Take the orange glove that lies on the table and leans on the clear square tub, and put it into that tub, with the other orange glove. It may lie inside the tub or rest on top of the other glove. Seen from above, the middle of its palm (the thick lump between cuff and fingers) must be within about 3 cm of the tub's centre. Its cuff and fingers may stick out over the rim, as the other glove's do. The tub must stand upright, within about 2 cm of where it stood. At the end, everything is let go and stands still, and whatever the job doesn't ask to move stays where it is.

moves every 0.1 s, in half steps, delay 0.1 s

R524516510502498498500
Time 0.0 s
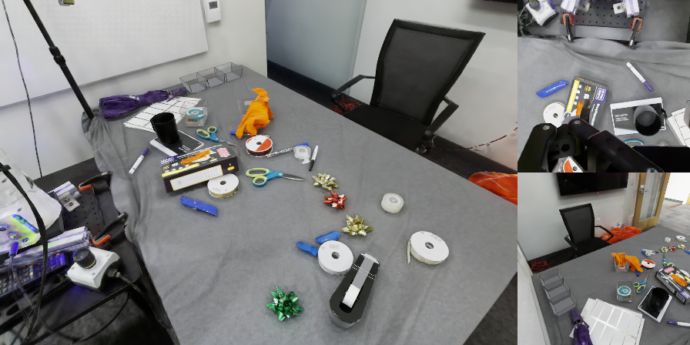C543 R386528427490597476438513578087e323471349

R548532519504498498500
R570546527508496496500
R562540521506496496500
R568542519504496496500
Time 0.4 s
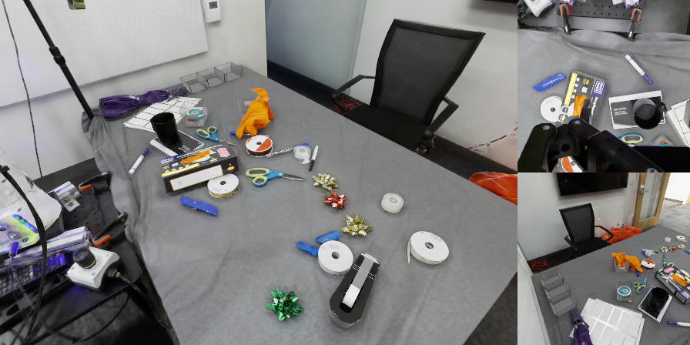C543 R391532429491597479438511578087e325471350

R572542523506494494500
R582548527508494494500
R566538519506494494500
R568540519504494494500
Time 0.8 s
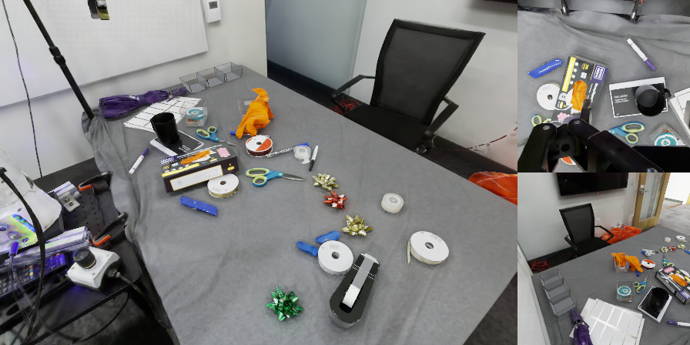C543 R400539433493598482437510577087e329470354

R572540521506494494500
R580546527506492492500
R564536519506494494500
R568538519506494494500
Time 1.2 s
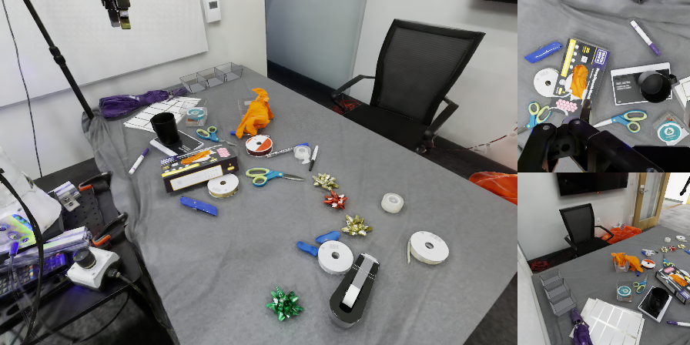C543 R409545437495599485436508577087e334469357

R572540523506494494500
R582544527506492492500
R566536519504494494500
R568538523504494494500
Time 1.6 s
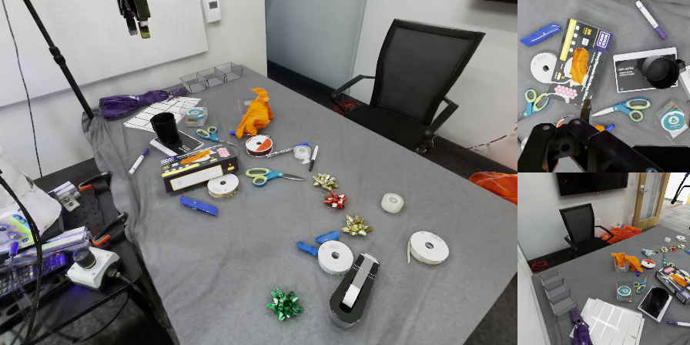C543 R418552440497599488435507576087e339469361

R574536527506494494500
R586540531508492494500
R572528525506494494500
R576530527506494494500
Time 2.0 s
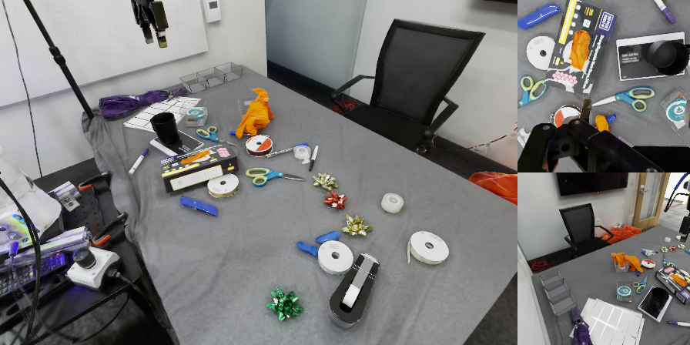C543 R426559444499600491434506575087e345469365

R580532531506494494500
R588538535506492492500
R572530527504494494500
R576534527504494494500
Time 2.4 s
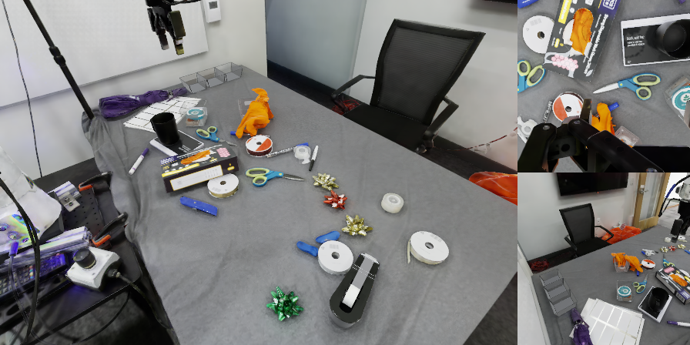C543 R435565447501600495433504574087e351470369

R582534531506494494500
R590538535508492492500
R574528527506494494500
R576532529504494494500
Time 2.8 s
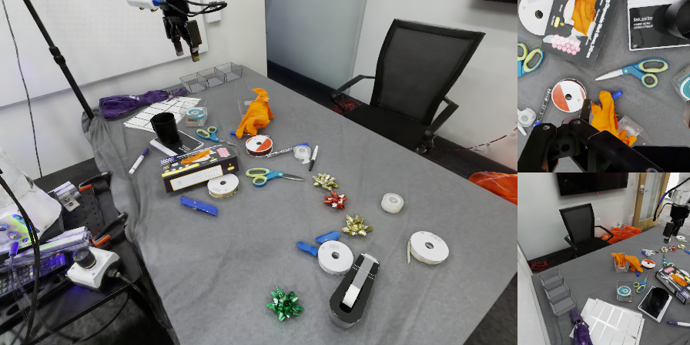C543 R446572451503600499432503573087e359473374

R582534533506492494500
R592540537506492492500
R576532529506494494500
R578534529506494494500
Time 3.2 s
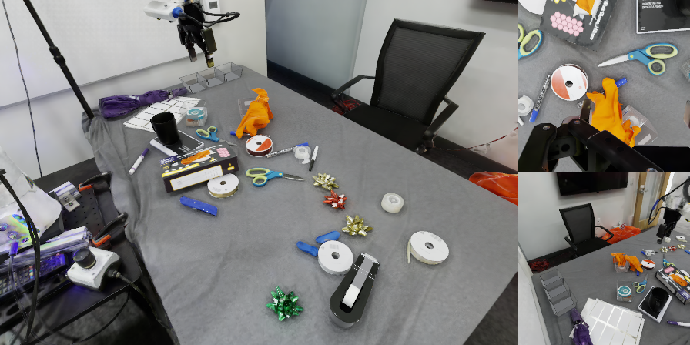C543 R453577454505600501431502572087e365475377

R582536533506494494500
R590538537508492492500
R574530531506494494500
R578534531506494494500
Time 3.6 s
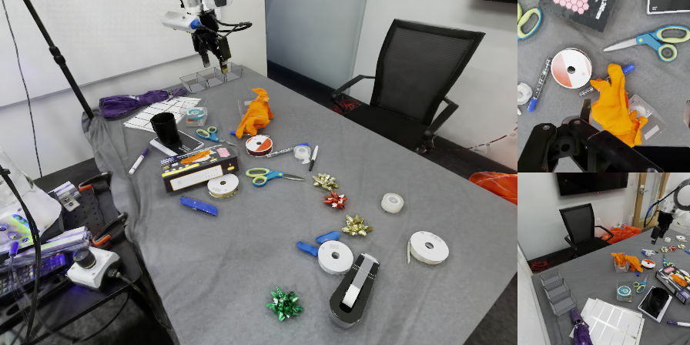C543 R462583458507600504429502571087e372479381

R582536535508494494500
R588538537508494494500
R576532533508494494500
R570528531506494496500
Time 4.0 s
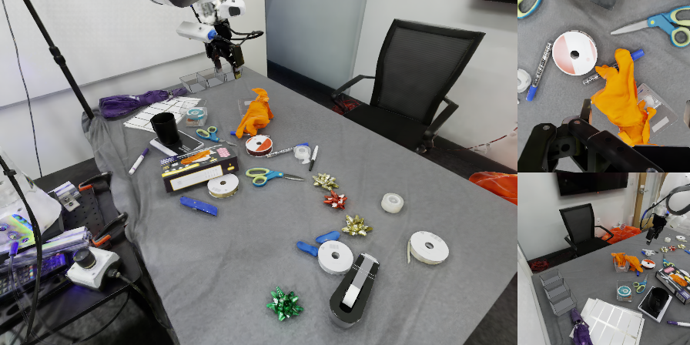C543 R472589461508599507428501570087e379484385

R562522529506494496500
R556518529506496496500
R552514527508496496500
R546512523506496496500
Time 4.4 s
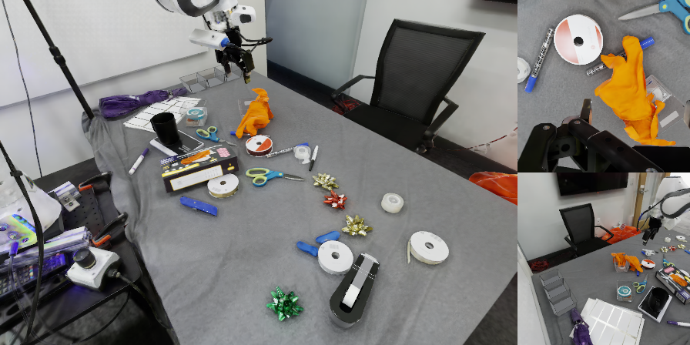C543 R478594464509599509427501569087e384489388

R540508521506496496500
R536506520506496496500
R532504518506496496500
R532504518506498498500
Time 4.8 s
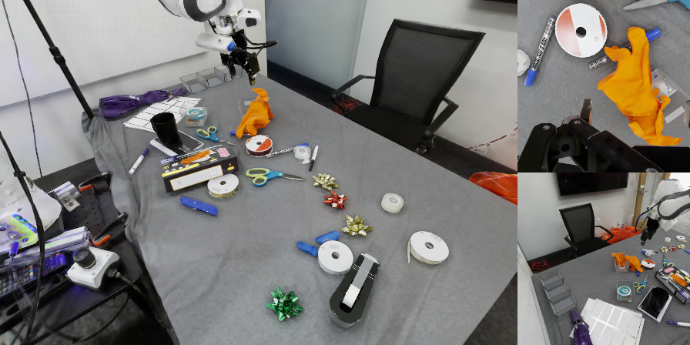C543 R482596465510599510427501568087e387491389

R532504516506498498500
R528500514506498498500
R522498514506498498500
R518496512
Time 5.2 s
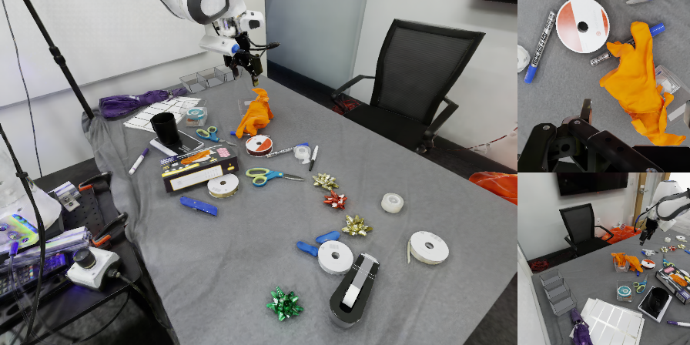C543 R484598466511599511427501568087e388493390

R514494512
R514494510
R514494510
R512494508
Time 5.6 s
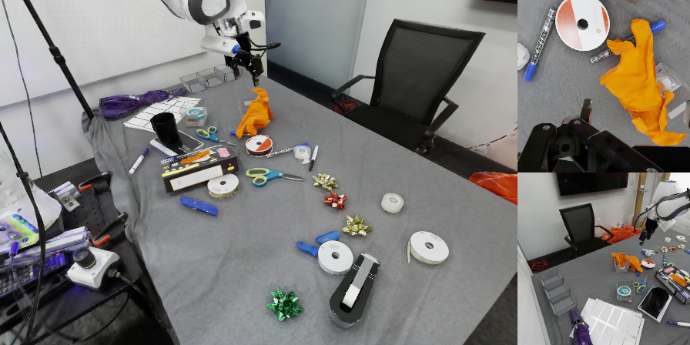C543 R485597467511599512426500568087e389493390

R508498506
R504500504
hold
hold
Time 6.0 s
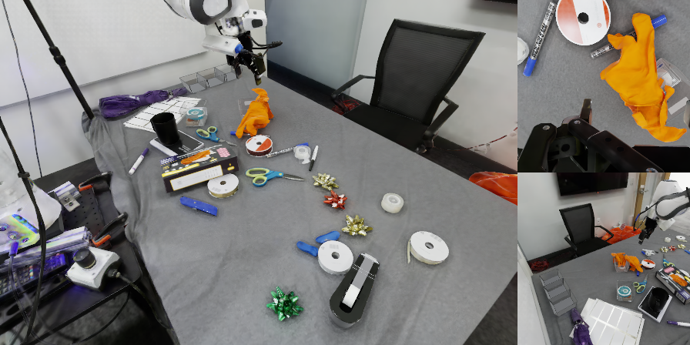C543 R486597467512598513426500567087e389494390

hold
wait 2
R492528504500498500500
R488556508
R482584510498496500500
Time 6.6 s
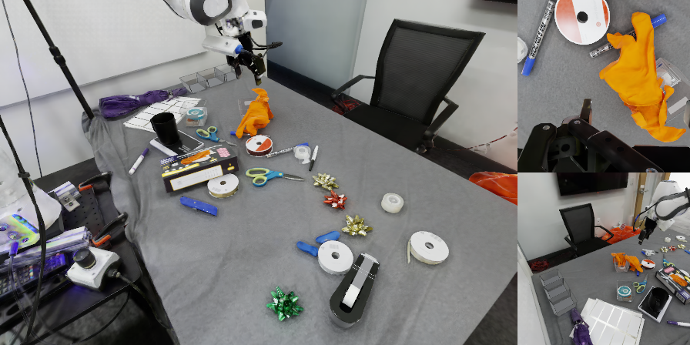C543 R486598468511598513426499567087e390495391

R482578506
R480582504
R480580504498496498500
R478586504498496498500
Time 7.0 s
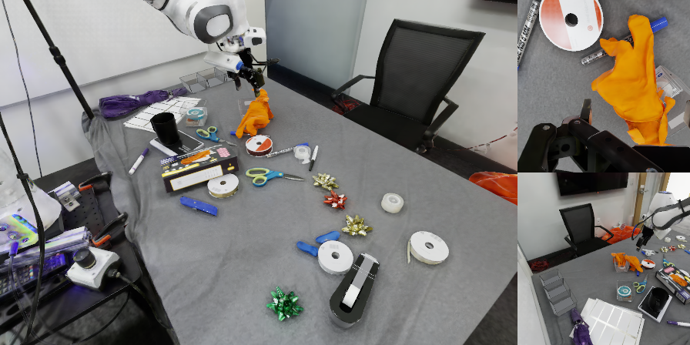C543 R485610470510598514425498566087e393499393

R482570502496496498500
R484574502496496498500
R488578504496496496500
R492582504496496496500
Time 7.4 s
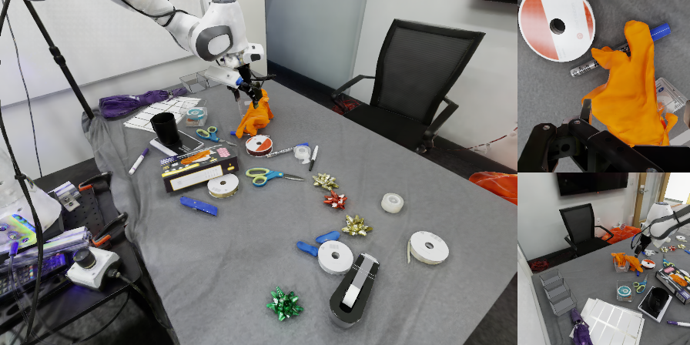C543 R482623472510598515424497565087e396504396

R494572502496496496500
R498564502496498496500
R504554502496498496500
R508546504494498496500
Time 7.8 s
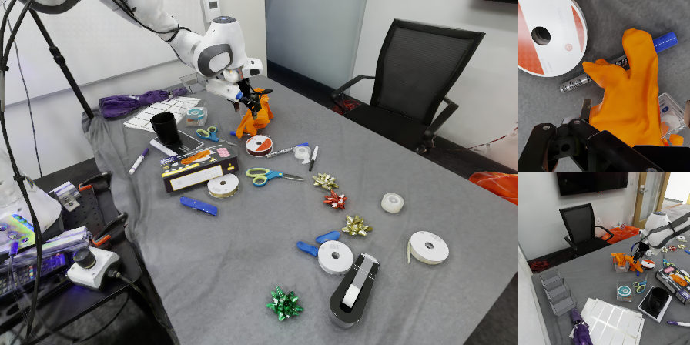C543 R481633473509598515424497565087e398509398

R510540504494498496500
R510534504494498494500
R510528502496498494500
R510524500496498494500
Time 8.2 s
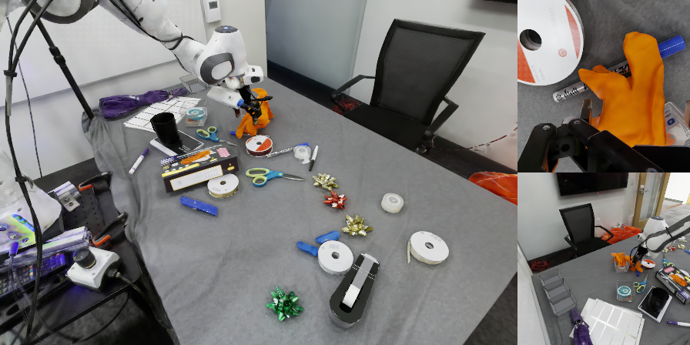C543 R481640474509598515424497565087e400513399

R510522500494498494500
R508520500494498496500
R508520500494498496500
R508516498494498496500
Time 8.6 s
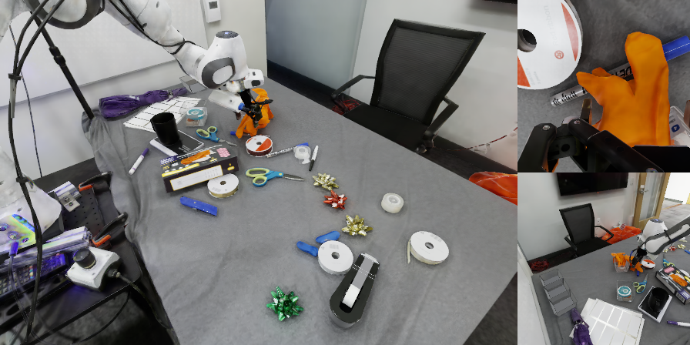C543 R481643474509598516424497565087e401515400

R508512498494498496500
R506506496494498494500
R506502496494498494500
R506502496494498494500
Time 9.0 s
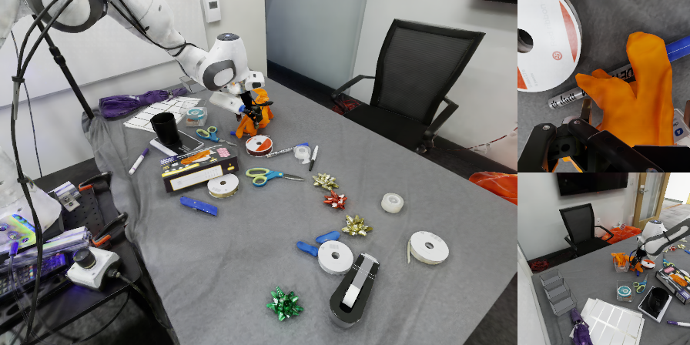C543 R482644475509598516424497565087e401517400

R504502494494500496500
R504502496
hold
hold
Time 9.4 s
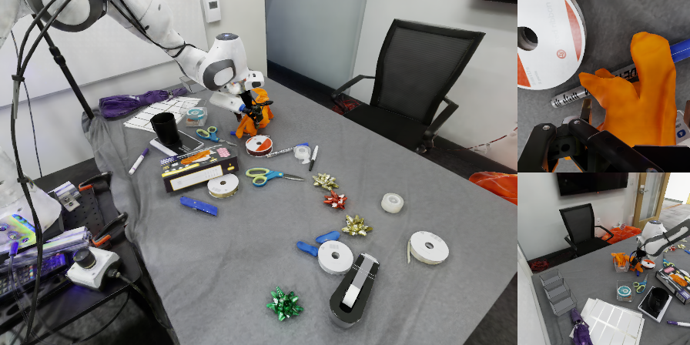C543 R482644474511598514423499564087e401517401

hold
hold
hold
hold
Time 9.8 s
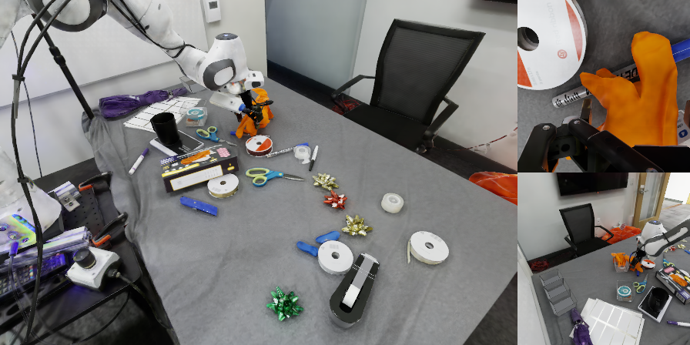C543 R482644474511599513423500564087e401517401

hold
hold
R498498500500498500460
R498498500500498500460
R498498500500498500460
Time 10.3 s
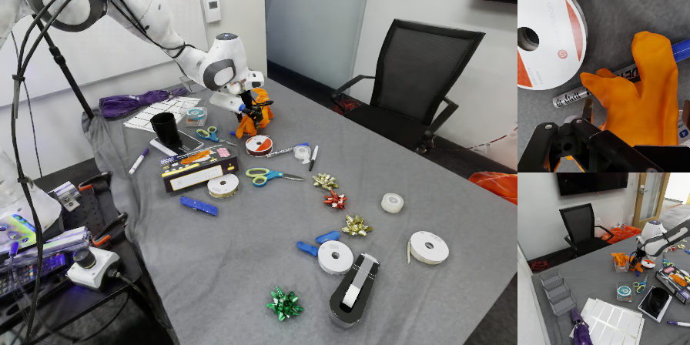C543 R482644474511599513424500564080e401517401

R498498500500500500460
R498500498500500500460
R498500498500500500460
R498500498500500500460
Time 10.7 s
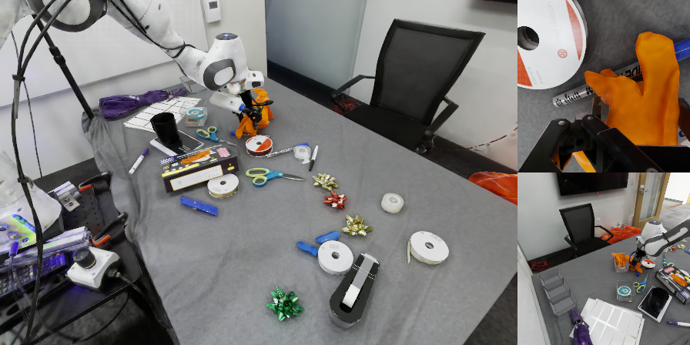C543 R482644474511598513423500564071e401517401

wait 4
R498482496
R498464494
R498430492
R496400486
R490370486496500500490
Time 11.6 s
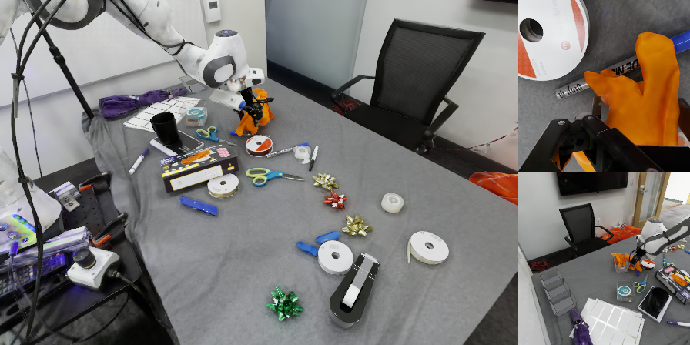C543 R484640475513598514423501564071e400515401

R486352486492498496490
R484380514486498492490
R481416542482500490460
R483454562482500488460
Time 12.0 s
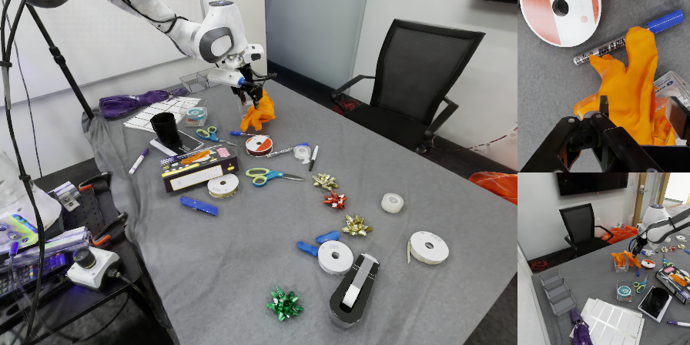C543 R485621476516598511423506563055e395506399

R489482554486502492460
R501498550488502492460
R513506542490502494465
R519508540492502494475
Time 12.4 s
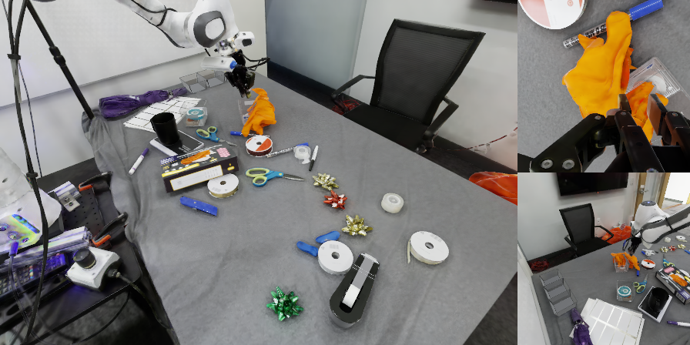C543 R481617485521598505423513562020e391506404

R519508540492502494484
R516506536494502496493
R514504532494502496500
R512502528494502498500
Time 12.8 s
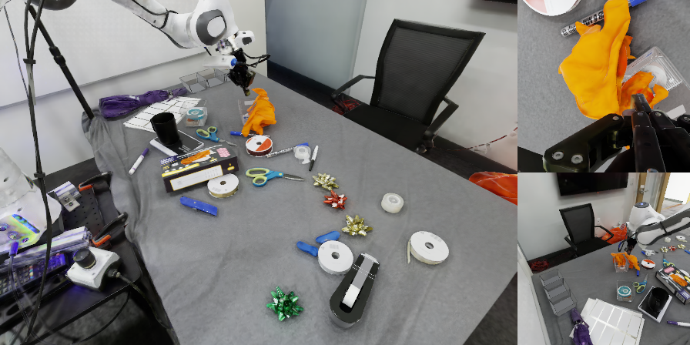C543 R483618490524597503423517562000e391511408

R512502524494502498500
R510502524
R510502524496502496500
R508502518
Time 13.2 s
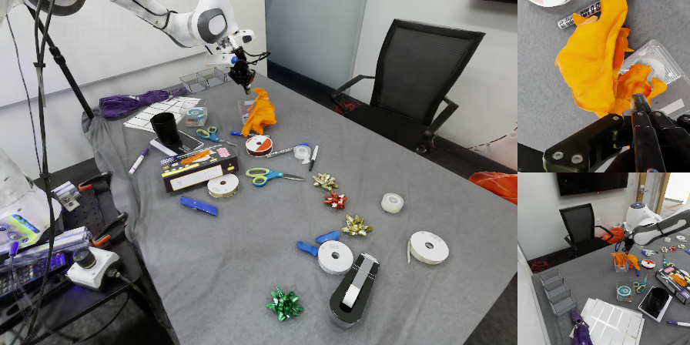C543 R483618493525597501424519562000e391513410

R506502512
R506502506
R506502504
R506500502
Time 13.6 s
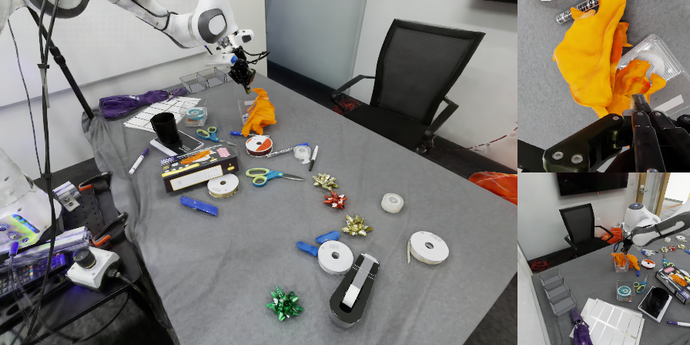C543 R484618494526596501424520562000e391515411

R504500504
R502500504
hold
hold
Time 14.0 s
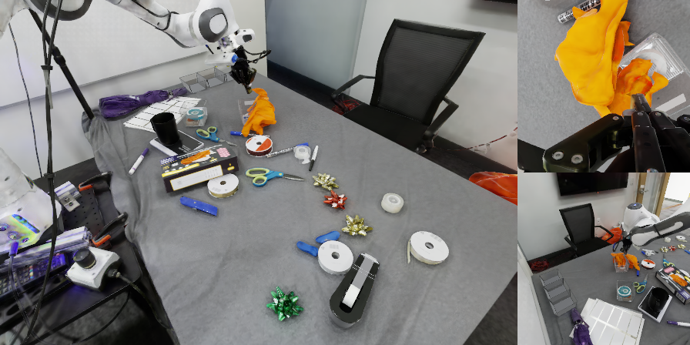C543 R484618495526596500424521562000e391516412

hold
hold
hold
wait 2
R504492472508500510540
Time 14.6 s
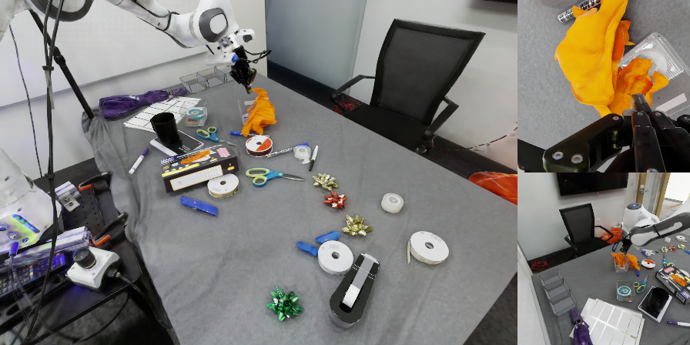C543 R485618495526596500424521562000e391516412

R511486444518500520540
R511482436520500524540
R509474420526498528540
R499470422528496528540
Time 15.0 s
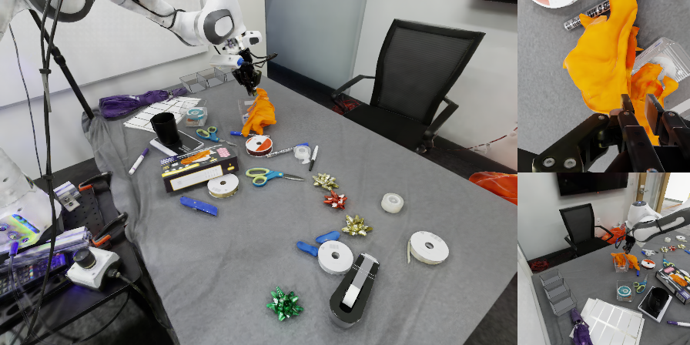C543 R488618489520598504425513565024e394515408

R487470432528494526540
R479474454522494518540
R476478464518494516540
R472480474516494514533
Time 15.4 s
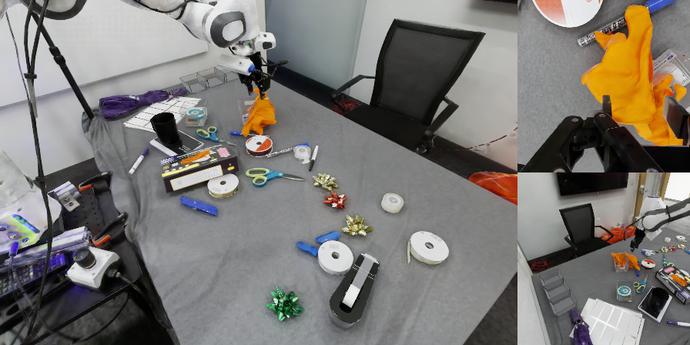C543 R492615478509599514424498565059e399511398

R474482474516496514524
R476482472514496512515
R478482472514496512506
R478482476512496510500
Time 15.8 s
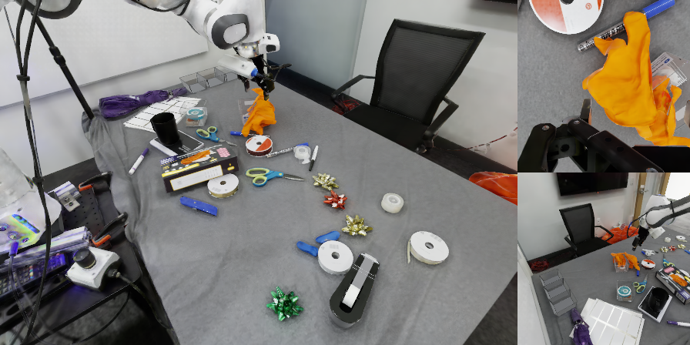C543 R492614475504598519425490565088e400509394

R478482478512496510500
R478482480510496510500
R478482480510496508500
R478484486508496506500
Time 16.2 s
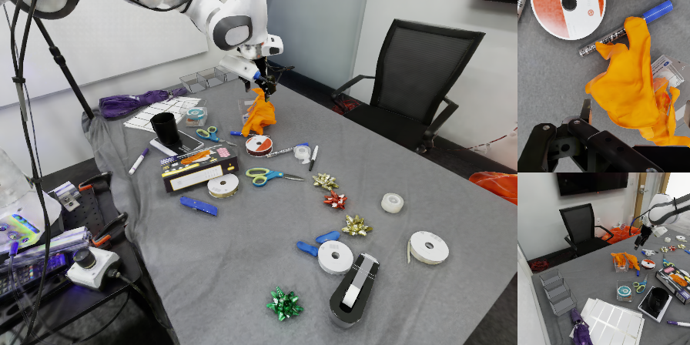C543 R492613472500597523425485565087e401508391

R476486490508496504500
R474486494506494504500
R474488498506494504500
R476488498506496504500
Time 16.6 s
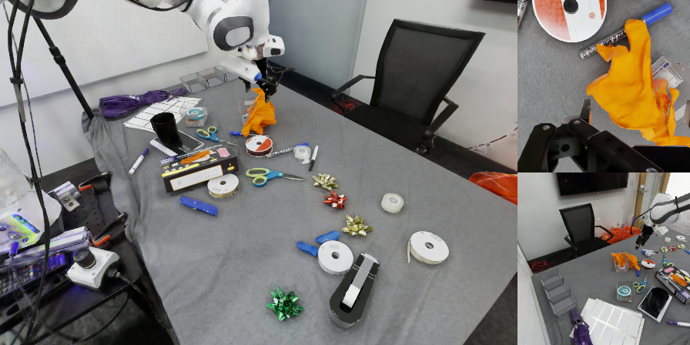C543 R492613470499597524425483564087e402508390

R478488496506496504500
R482488494
R486492492
R490498496
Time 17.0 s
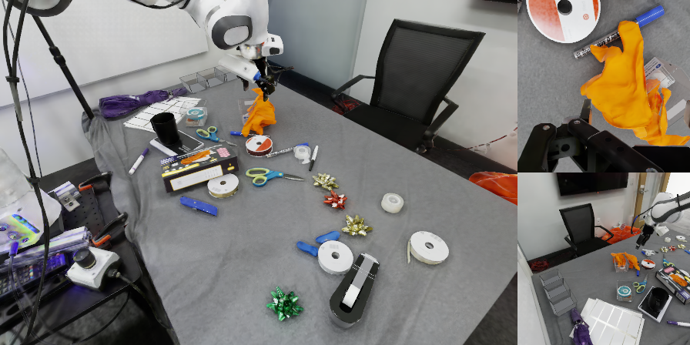C543 R491611470497597526425481563087e401506389

R494502500
R500504502
R504504504
R506502504
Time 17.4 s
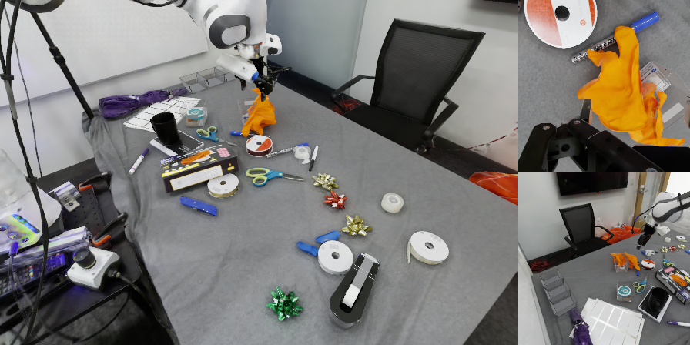C543 R489611470496597526424480562087e401505388

R508502504
R508502504
R508502504
R508502504
R508502504
R506502502
R506502502
R504504502
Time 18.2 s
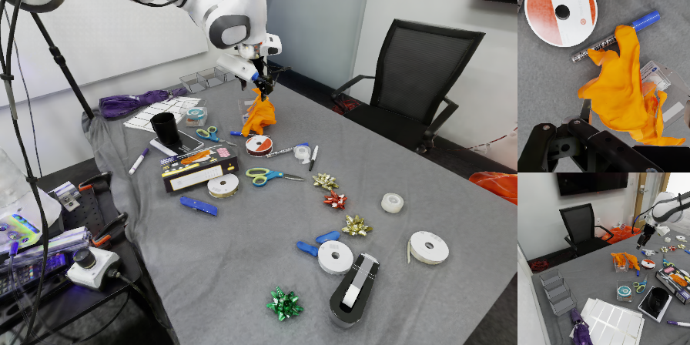C543 R489611470497596526424480562087e401505388

R504504502
R504504502
R504502502
hold
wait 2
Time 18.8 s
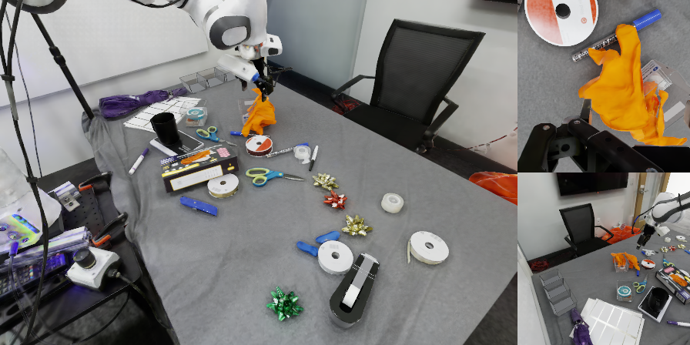C543 R490611470497596526424480562087e401505388

hold
hold
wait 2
R496530504502504500500
R496560508506506500500
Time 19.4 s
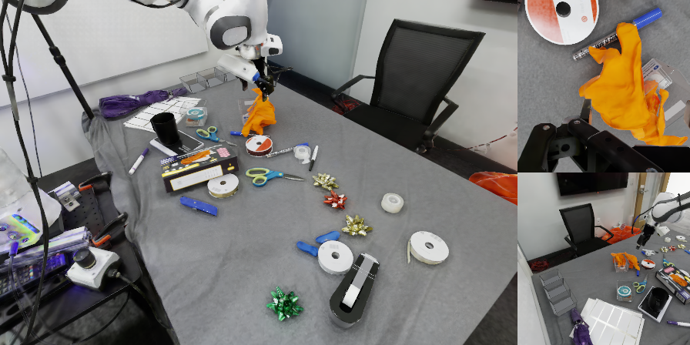C543 R490611470497596526424480562087e401506389

R496586512510510498500
R494574508508508498500
R490576510510508500500
R488574516510508500500
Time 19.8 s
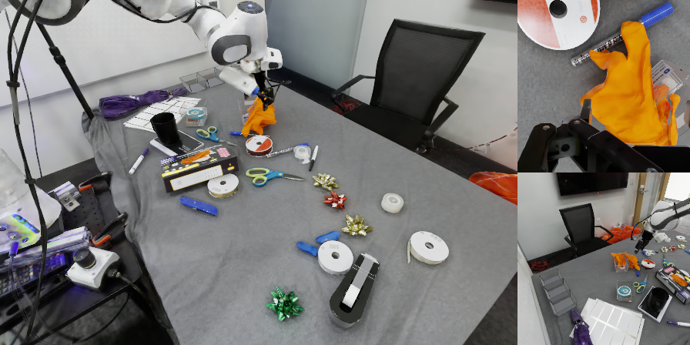C543 R491622472498595530427479565087e404510390

R488576520512508500500
R488562516510506500500
R490556516506502500500
R492544516
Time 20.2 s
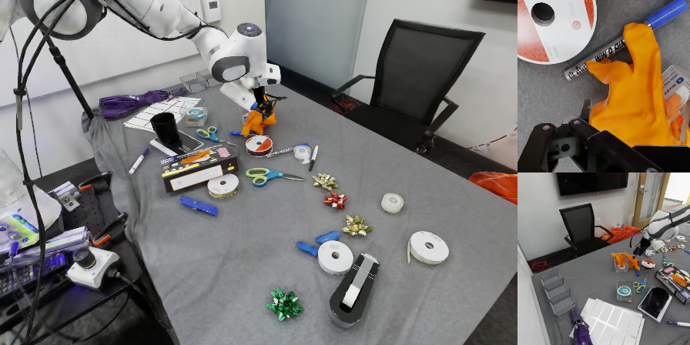C543 R490633474499594533430476567087e406516391

R496536518
R500530520
R502526520
R502522516
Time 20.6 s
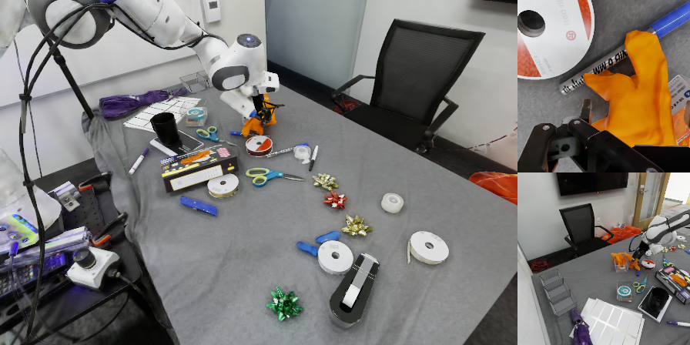C543 R489640475499594534430475567087e408520392

R504520514
R504518514
R504516514
R504516514
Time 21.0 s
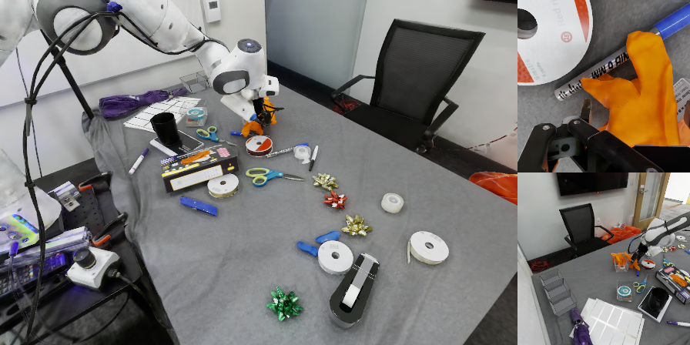C543 R489643476499594534430475567087e408523393

R504512512
R504506508
R504502506
R502498504
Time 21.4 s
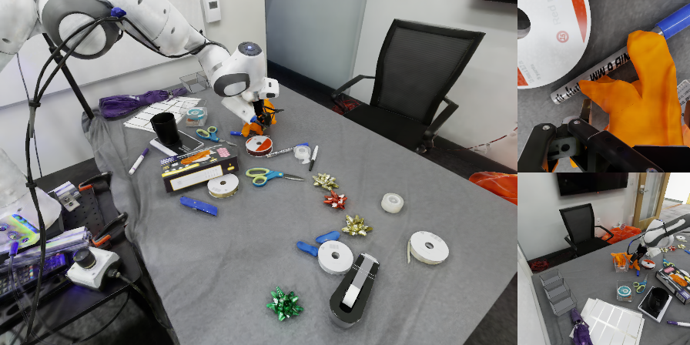C543 R489645477499594534430475567087e409524394

R502498504
R502498504
hold
hold
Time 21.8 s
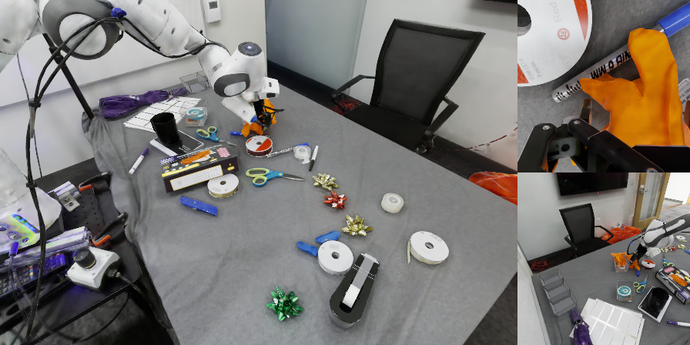C543 R489645478499594534430475567087e409525394

hold
hold
hold
hold
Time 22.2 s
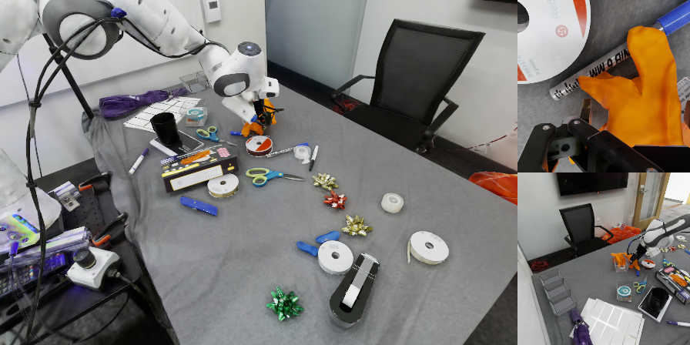C543 R489645478500594535430475566087e409525394

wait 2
R500500500
R500502504
R500502504500500500464
R502502502500500500464
R502502502500500500467
R498506498500500500476
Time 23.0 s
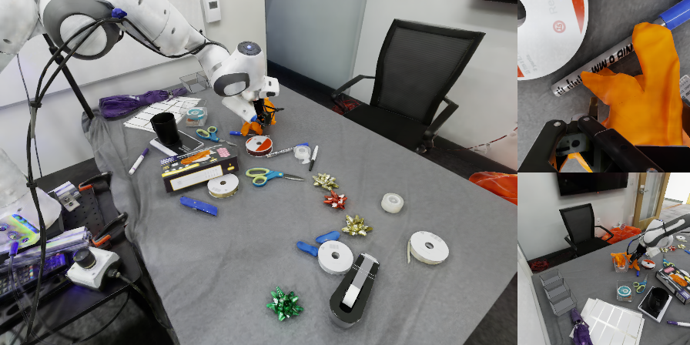C543 R489644479500594535429475566075e409525394

R498506496500500500476
R498506496500500500477
R498506496
R498506496
R498506496
R498506496
R498506496
R498506496
R498506496
R498506496
R498506496
R498506496
R498506496
R498506496
R498492496
R498478494
R500448490
R500418488
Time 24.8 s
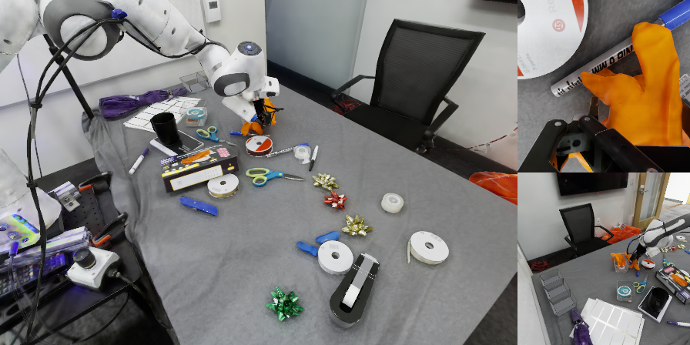C543 R490644479500593536429475566075e408524394

R500388484494500498490
R492368480488502496490
R480366492474504488490
R472370504464506482490
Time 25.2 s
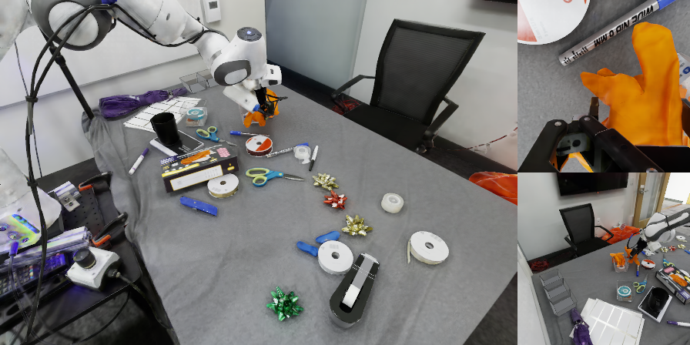C543 R493632479504593535428478566075e406519394

R462404531458508477490
R457434547460510479490
R465462548466510482490
R484476526476510488490
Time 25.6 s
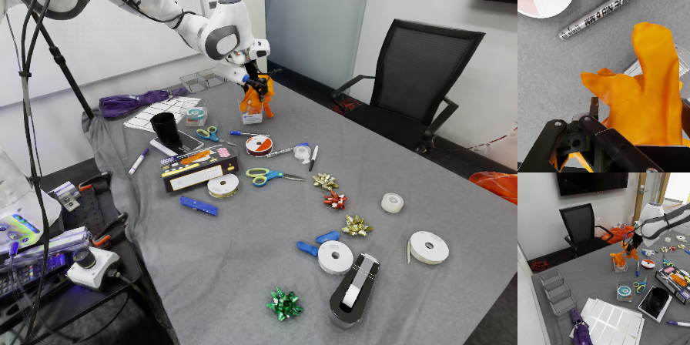C543 R487620487516597517427500569075e397512402

R498482518480510490490
R510484512484508492490
R510486516484508492490
R508486520486508492490
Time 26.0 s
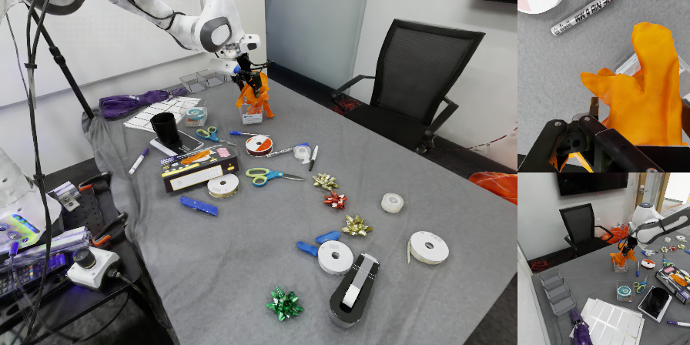C543 R486620491521597511428508569075e393512407

R504486522488508492490
R504484520488508494490
R504482516488508494490
R506482516488508494490
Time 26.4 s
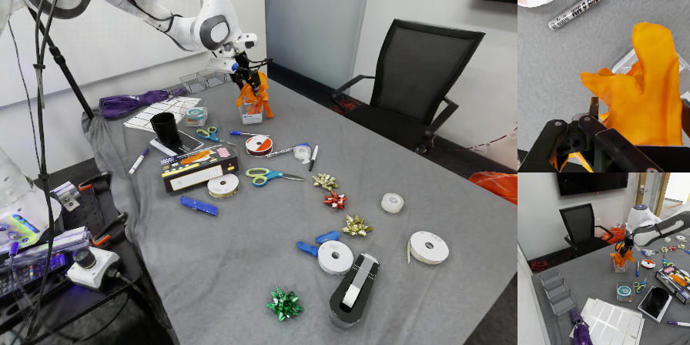C543 R485621494524597507429513569075e392515411

R506482514490508494490
R506482510492508496490
R508480504494508496490
R508480498494508498490
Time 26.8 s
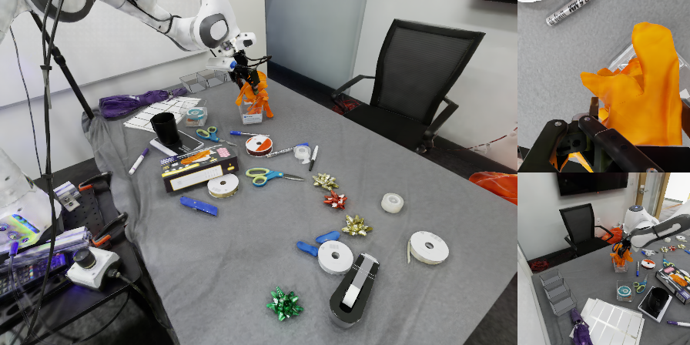C543 R485621496526596504430516569075e391517413

R508478496494506498490
R506478496494506498490
R504478496496506498490
R504482498496506498490
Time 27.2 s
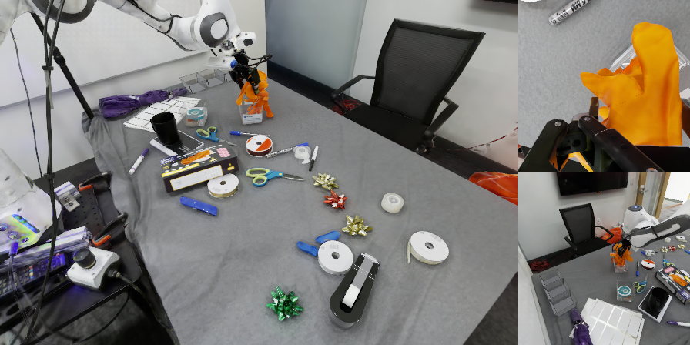C543 R486620496527596502431518570075e390518413

R500488498
R500494498
hold
hold
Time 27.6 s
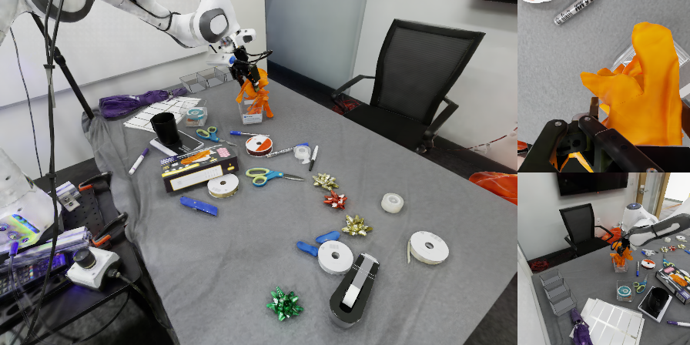C543 R486618496527596501432519571075e390518414

hold
hold
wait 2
R498518500
R498532500
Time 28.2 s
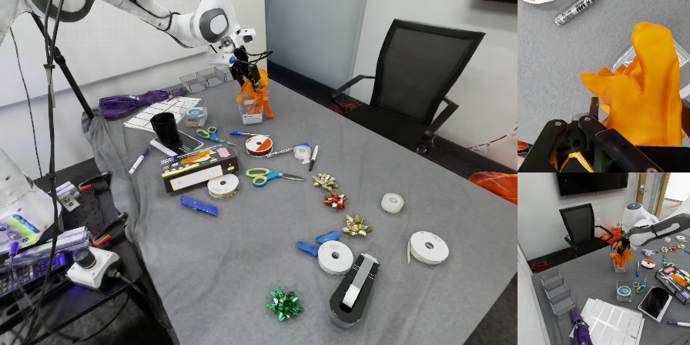C543 R486618496527596500432519571075e390518414

R498540500
R500532502
R504528506
R506522510
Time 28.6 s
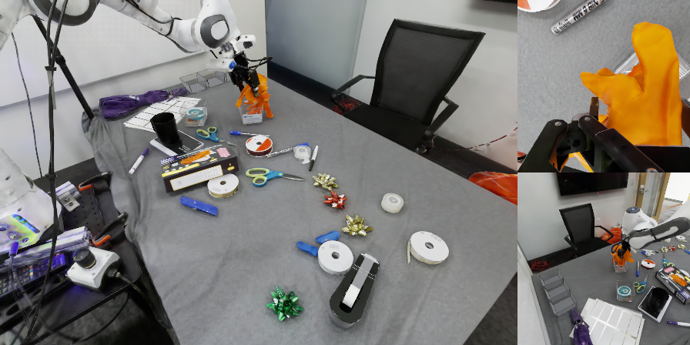C543 R485623495526597499432519571075e390520415

R508520510506498498490
R508520510506498498490
R508520512506498498490
R508520510506500498490
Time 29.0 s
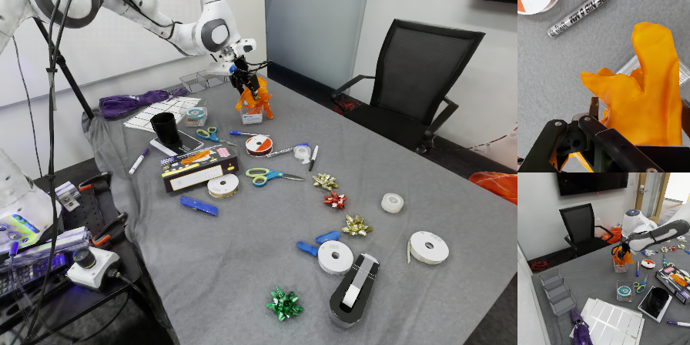C543 R485626495526597498432519571075e391521415

R510518510506500498490
R510512512506500498490
R510508512506500496490
R510504510506500498490
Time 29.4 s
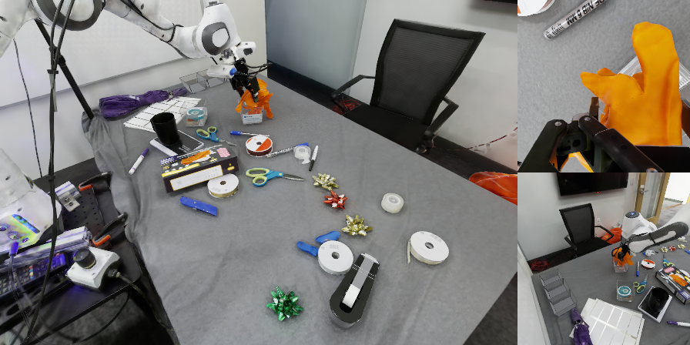C543 R485628495526597498432519571075e391522415

R510504510506498498490
R510502510
R510502510
R508502508
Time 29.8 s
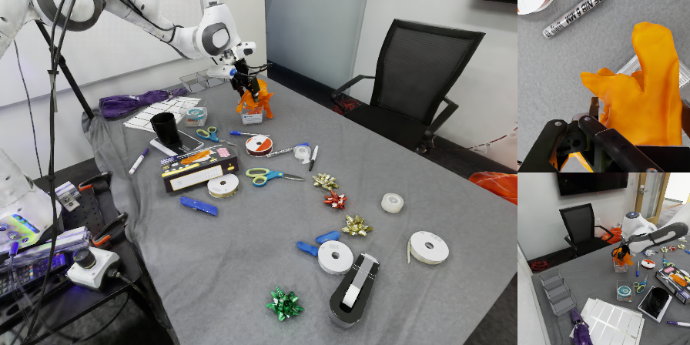C543 R485628495526596499432519571075e391523415

R504502506
R502502504
hold
hold
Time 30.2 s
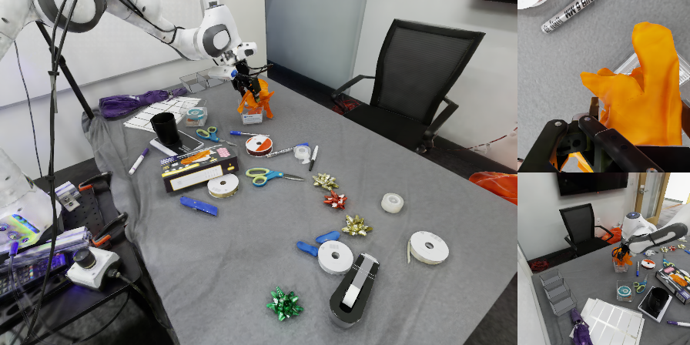C543 R486629496527596501432518571075e392523415

hold
R498498502500500500514
R498498500500500500513
R498498500500500500513
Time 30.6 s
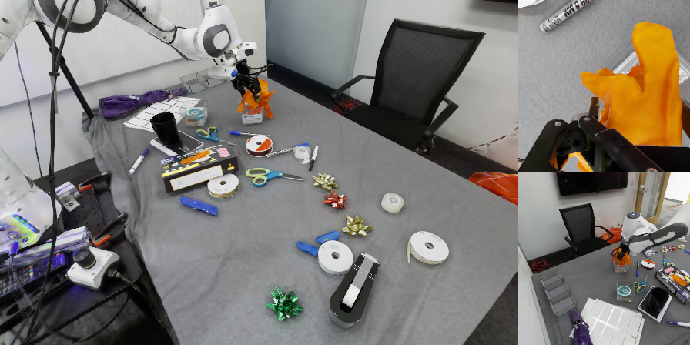C543 R486629496527596501432518571078e392523415

R496496500498500500507
R492482500
R490470498
R476424496
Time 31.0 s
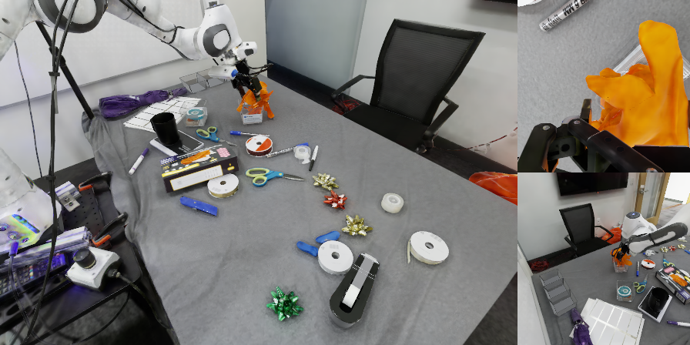C543 R486628497527596502432518571087e392523415

R462384493
R448350487
R434336477494500504500
R438380469494502504500
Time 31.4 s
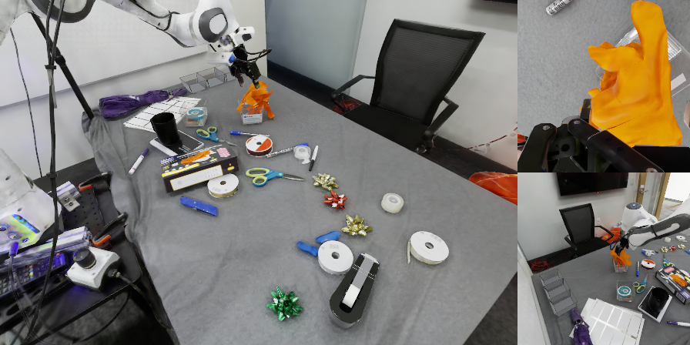C543 R485614500529596504432518571087e389517414

R448432463492502504500
R461480461492502504500
R470506464492502504500
R476510468492502504500
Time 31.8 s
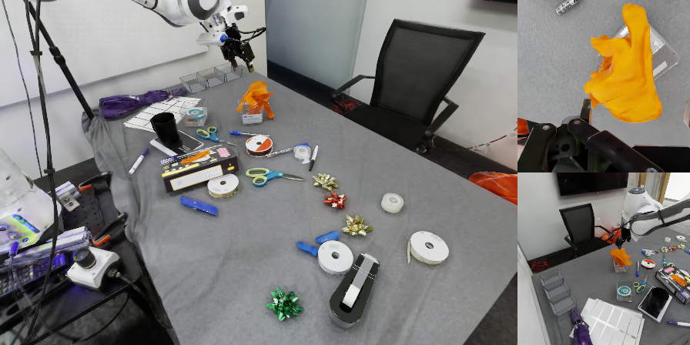C543 R481601499528596504432517571087e385508411

R480502474494502502500
R484496478
R486492484
R490494490
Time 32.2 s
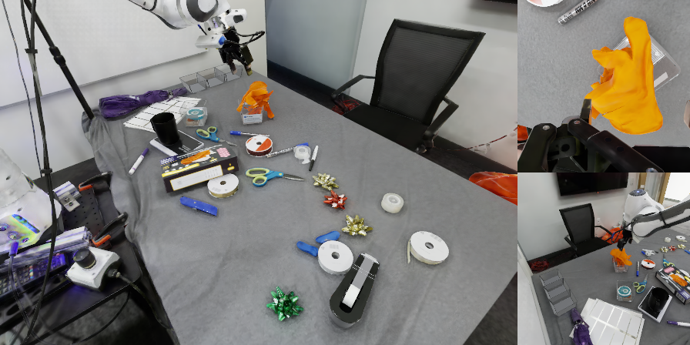C543 R479602497527596502431518570087e385506410

R496496494
hold
R504504500
R504504502
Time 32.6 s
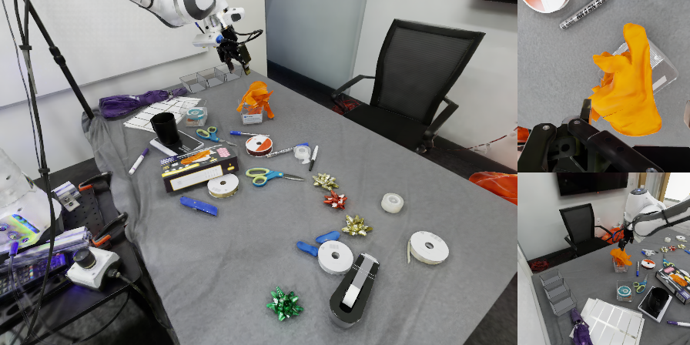C543 R478601496527596501432518571087e384504409

R504504504
R504502504
R504502504
R504502504
R504502504
R504502504
R504502504
R504502504
R504502504
R504500504
R504500504
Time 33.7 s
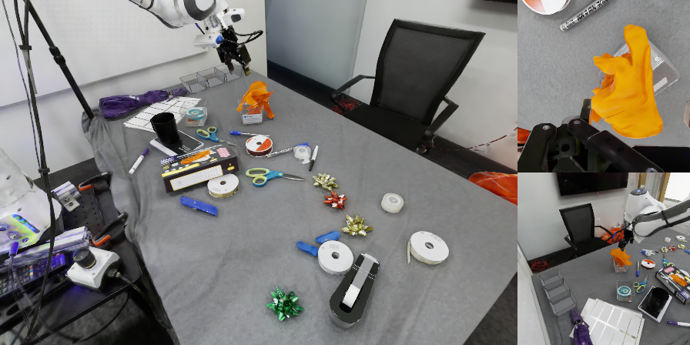C543 R478602495527596501432519571087e384505410

R504500504
hold
hold
hold
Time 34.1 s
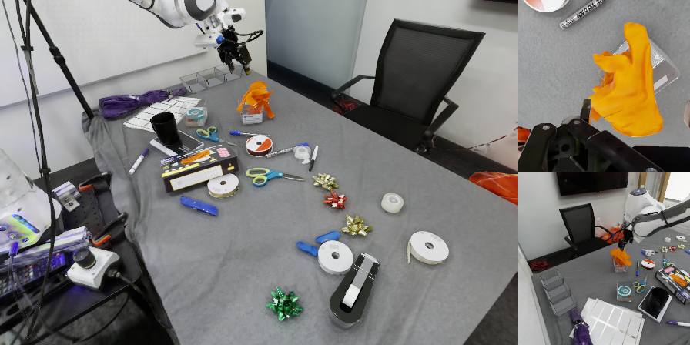C543 R478602496527596501432519571087e384505410

hold
hold
hold
hold
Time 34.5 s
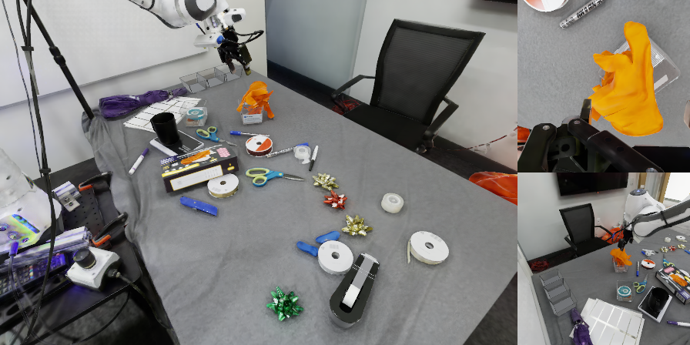C543 R478602496527596501432519571087e384505410

hold
hold
hold
hold
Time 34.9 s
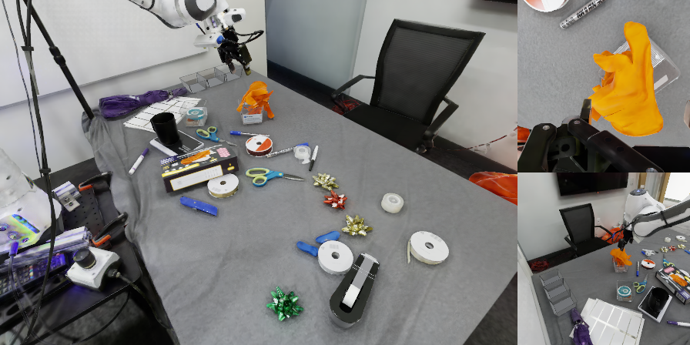C543 R478602496527596501432519571087e384505410

hold
hold
hold
hold
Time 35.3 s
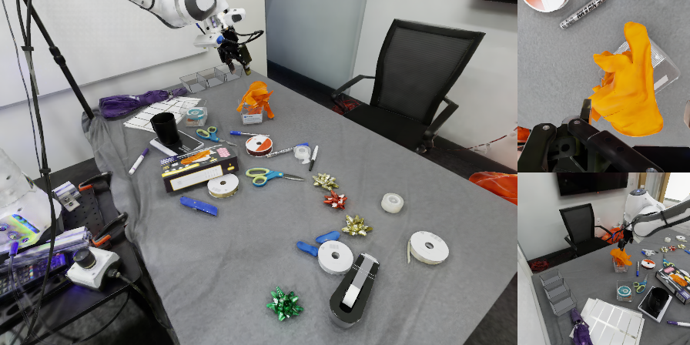C543 R478602496527596501432519571087e384505410

done
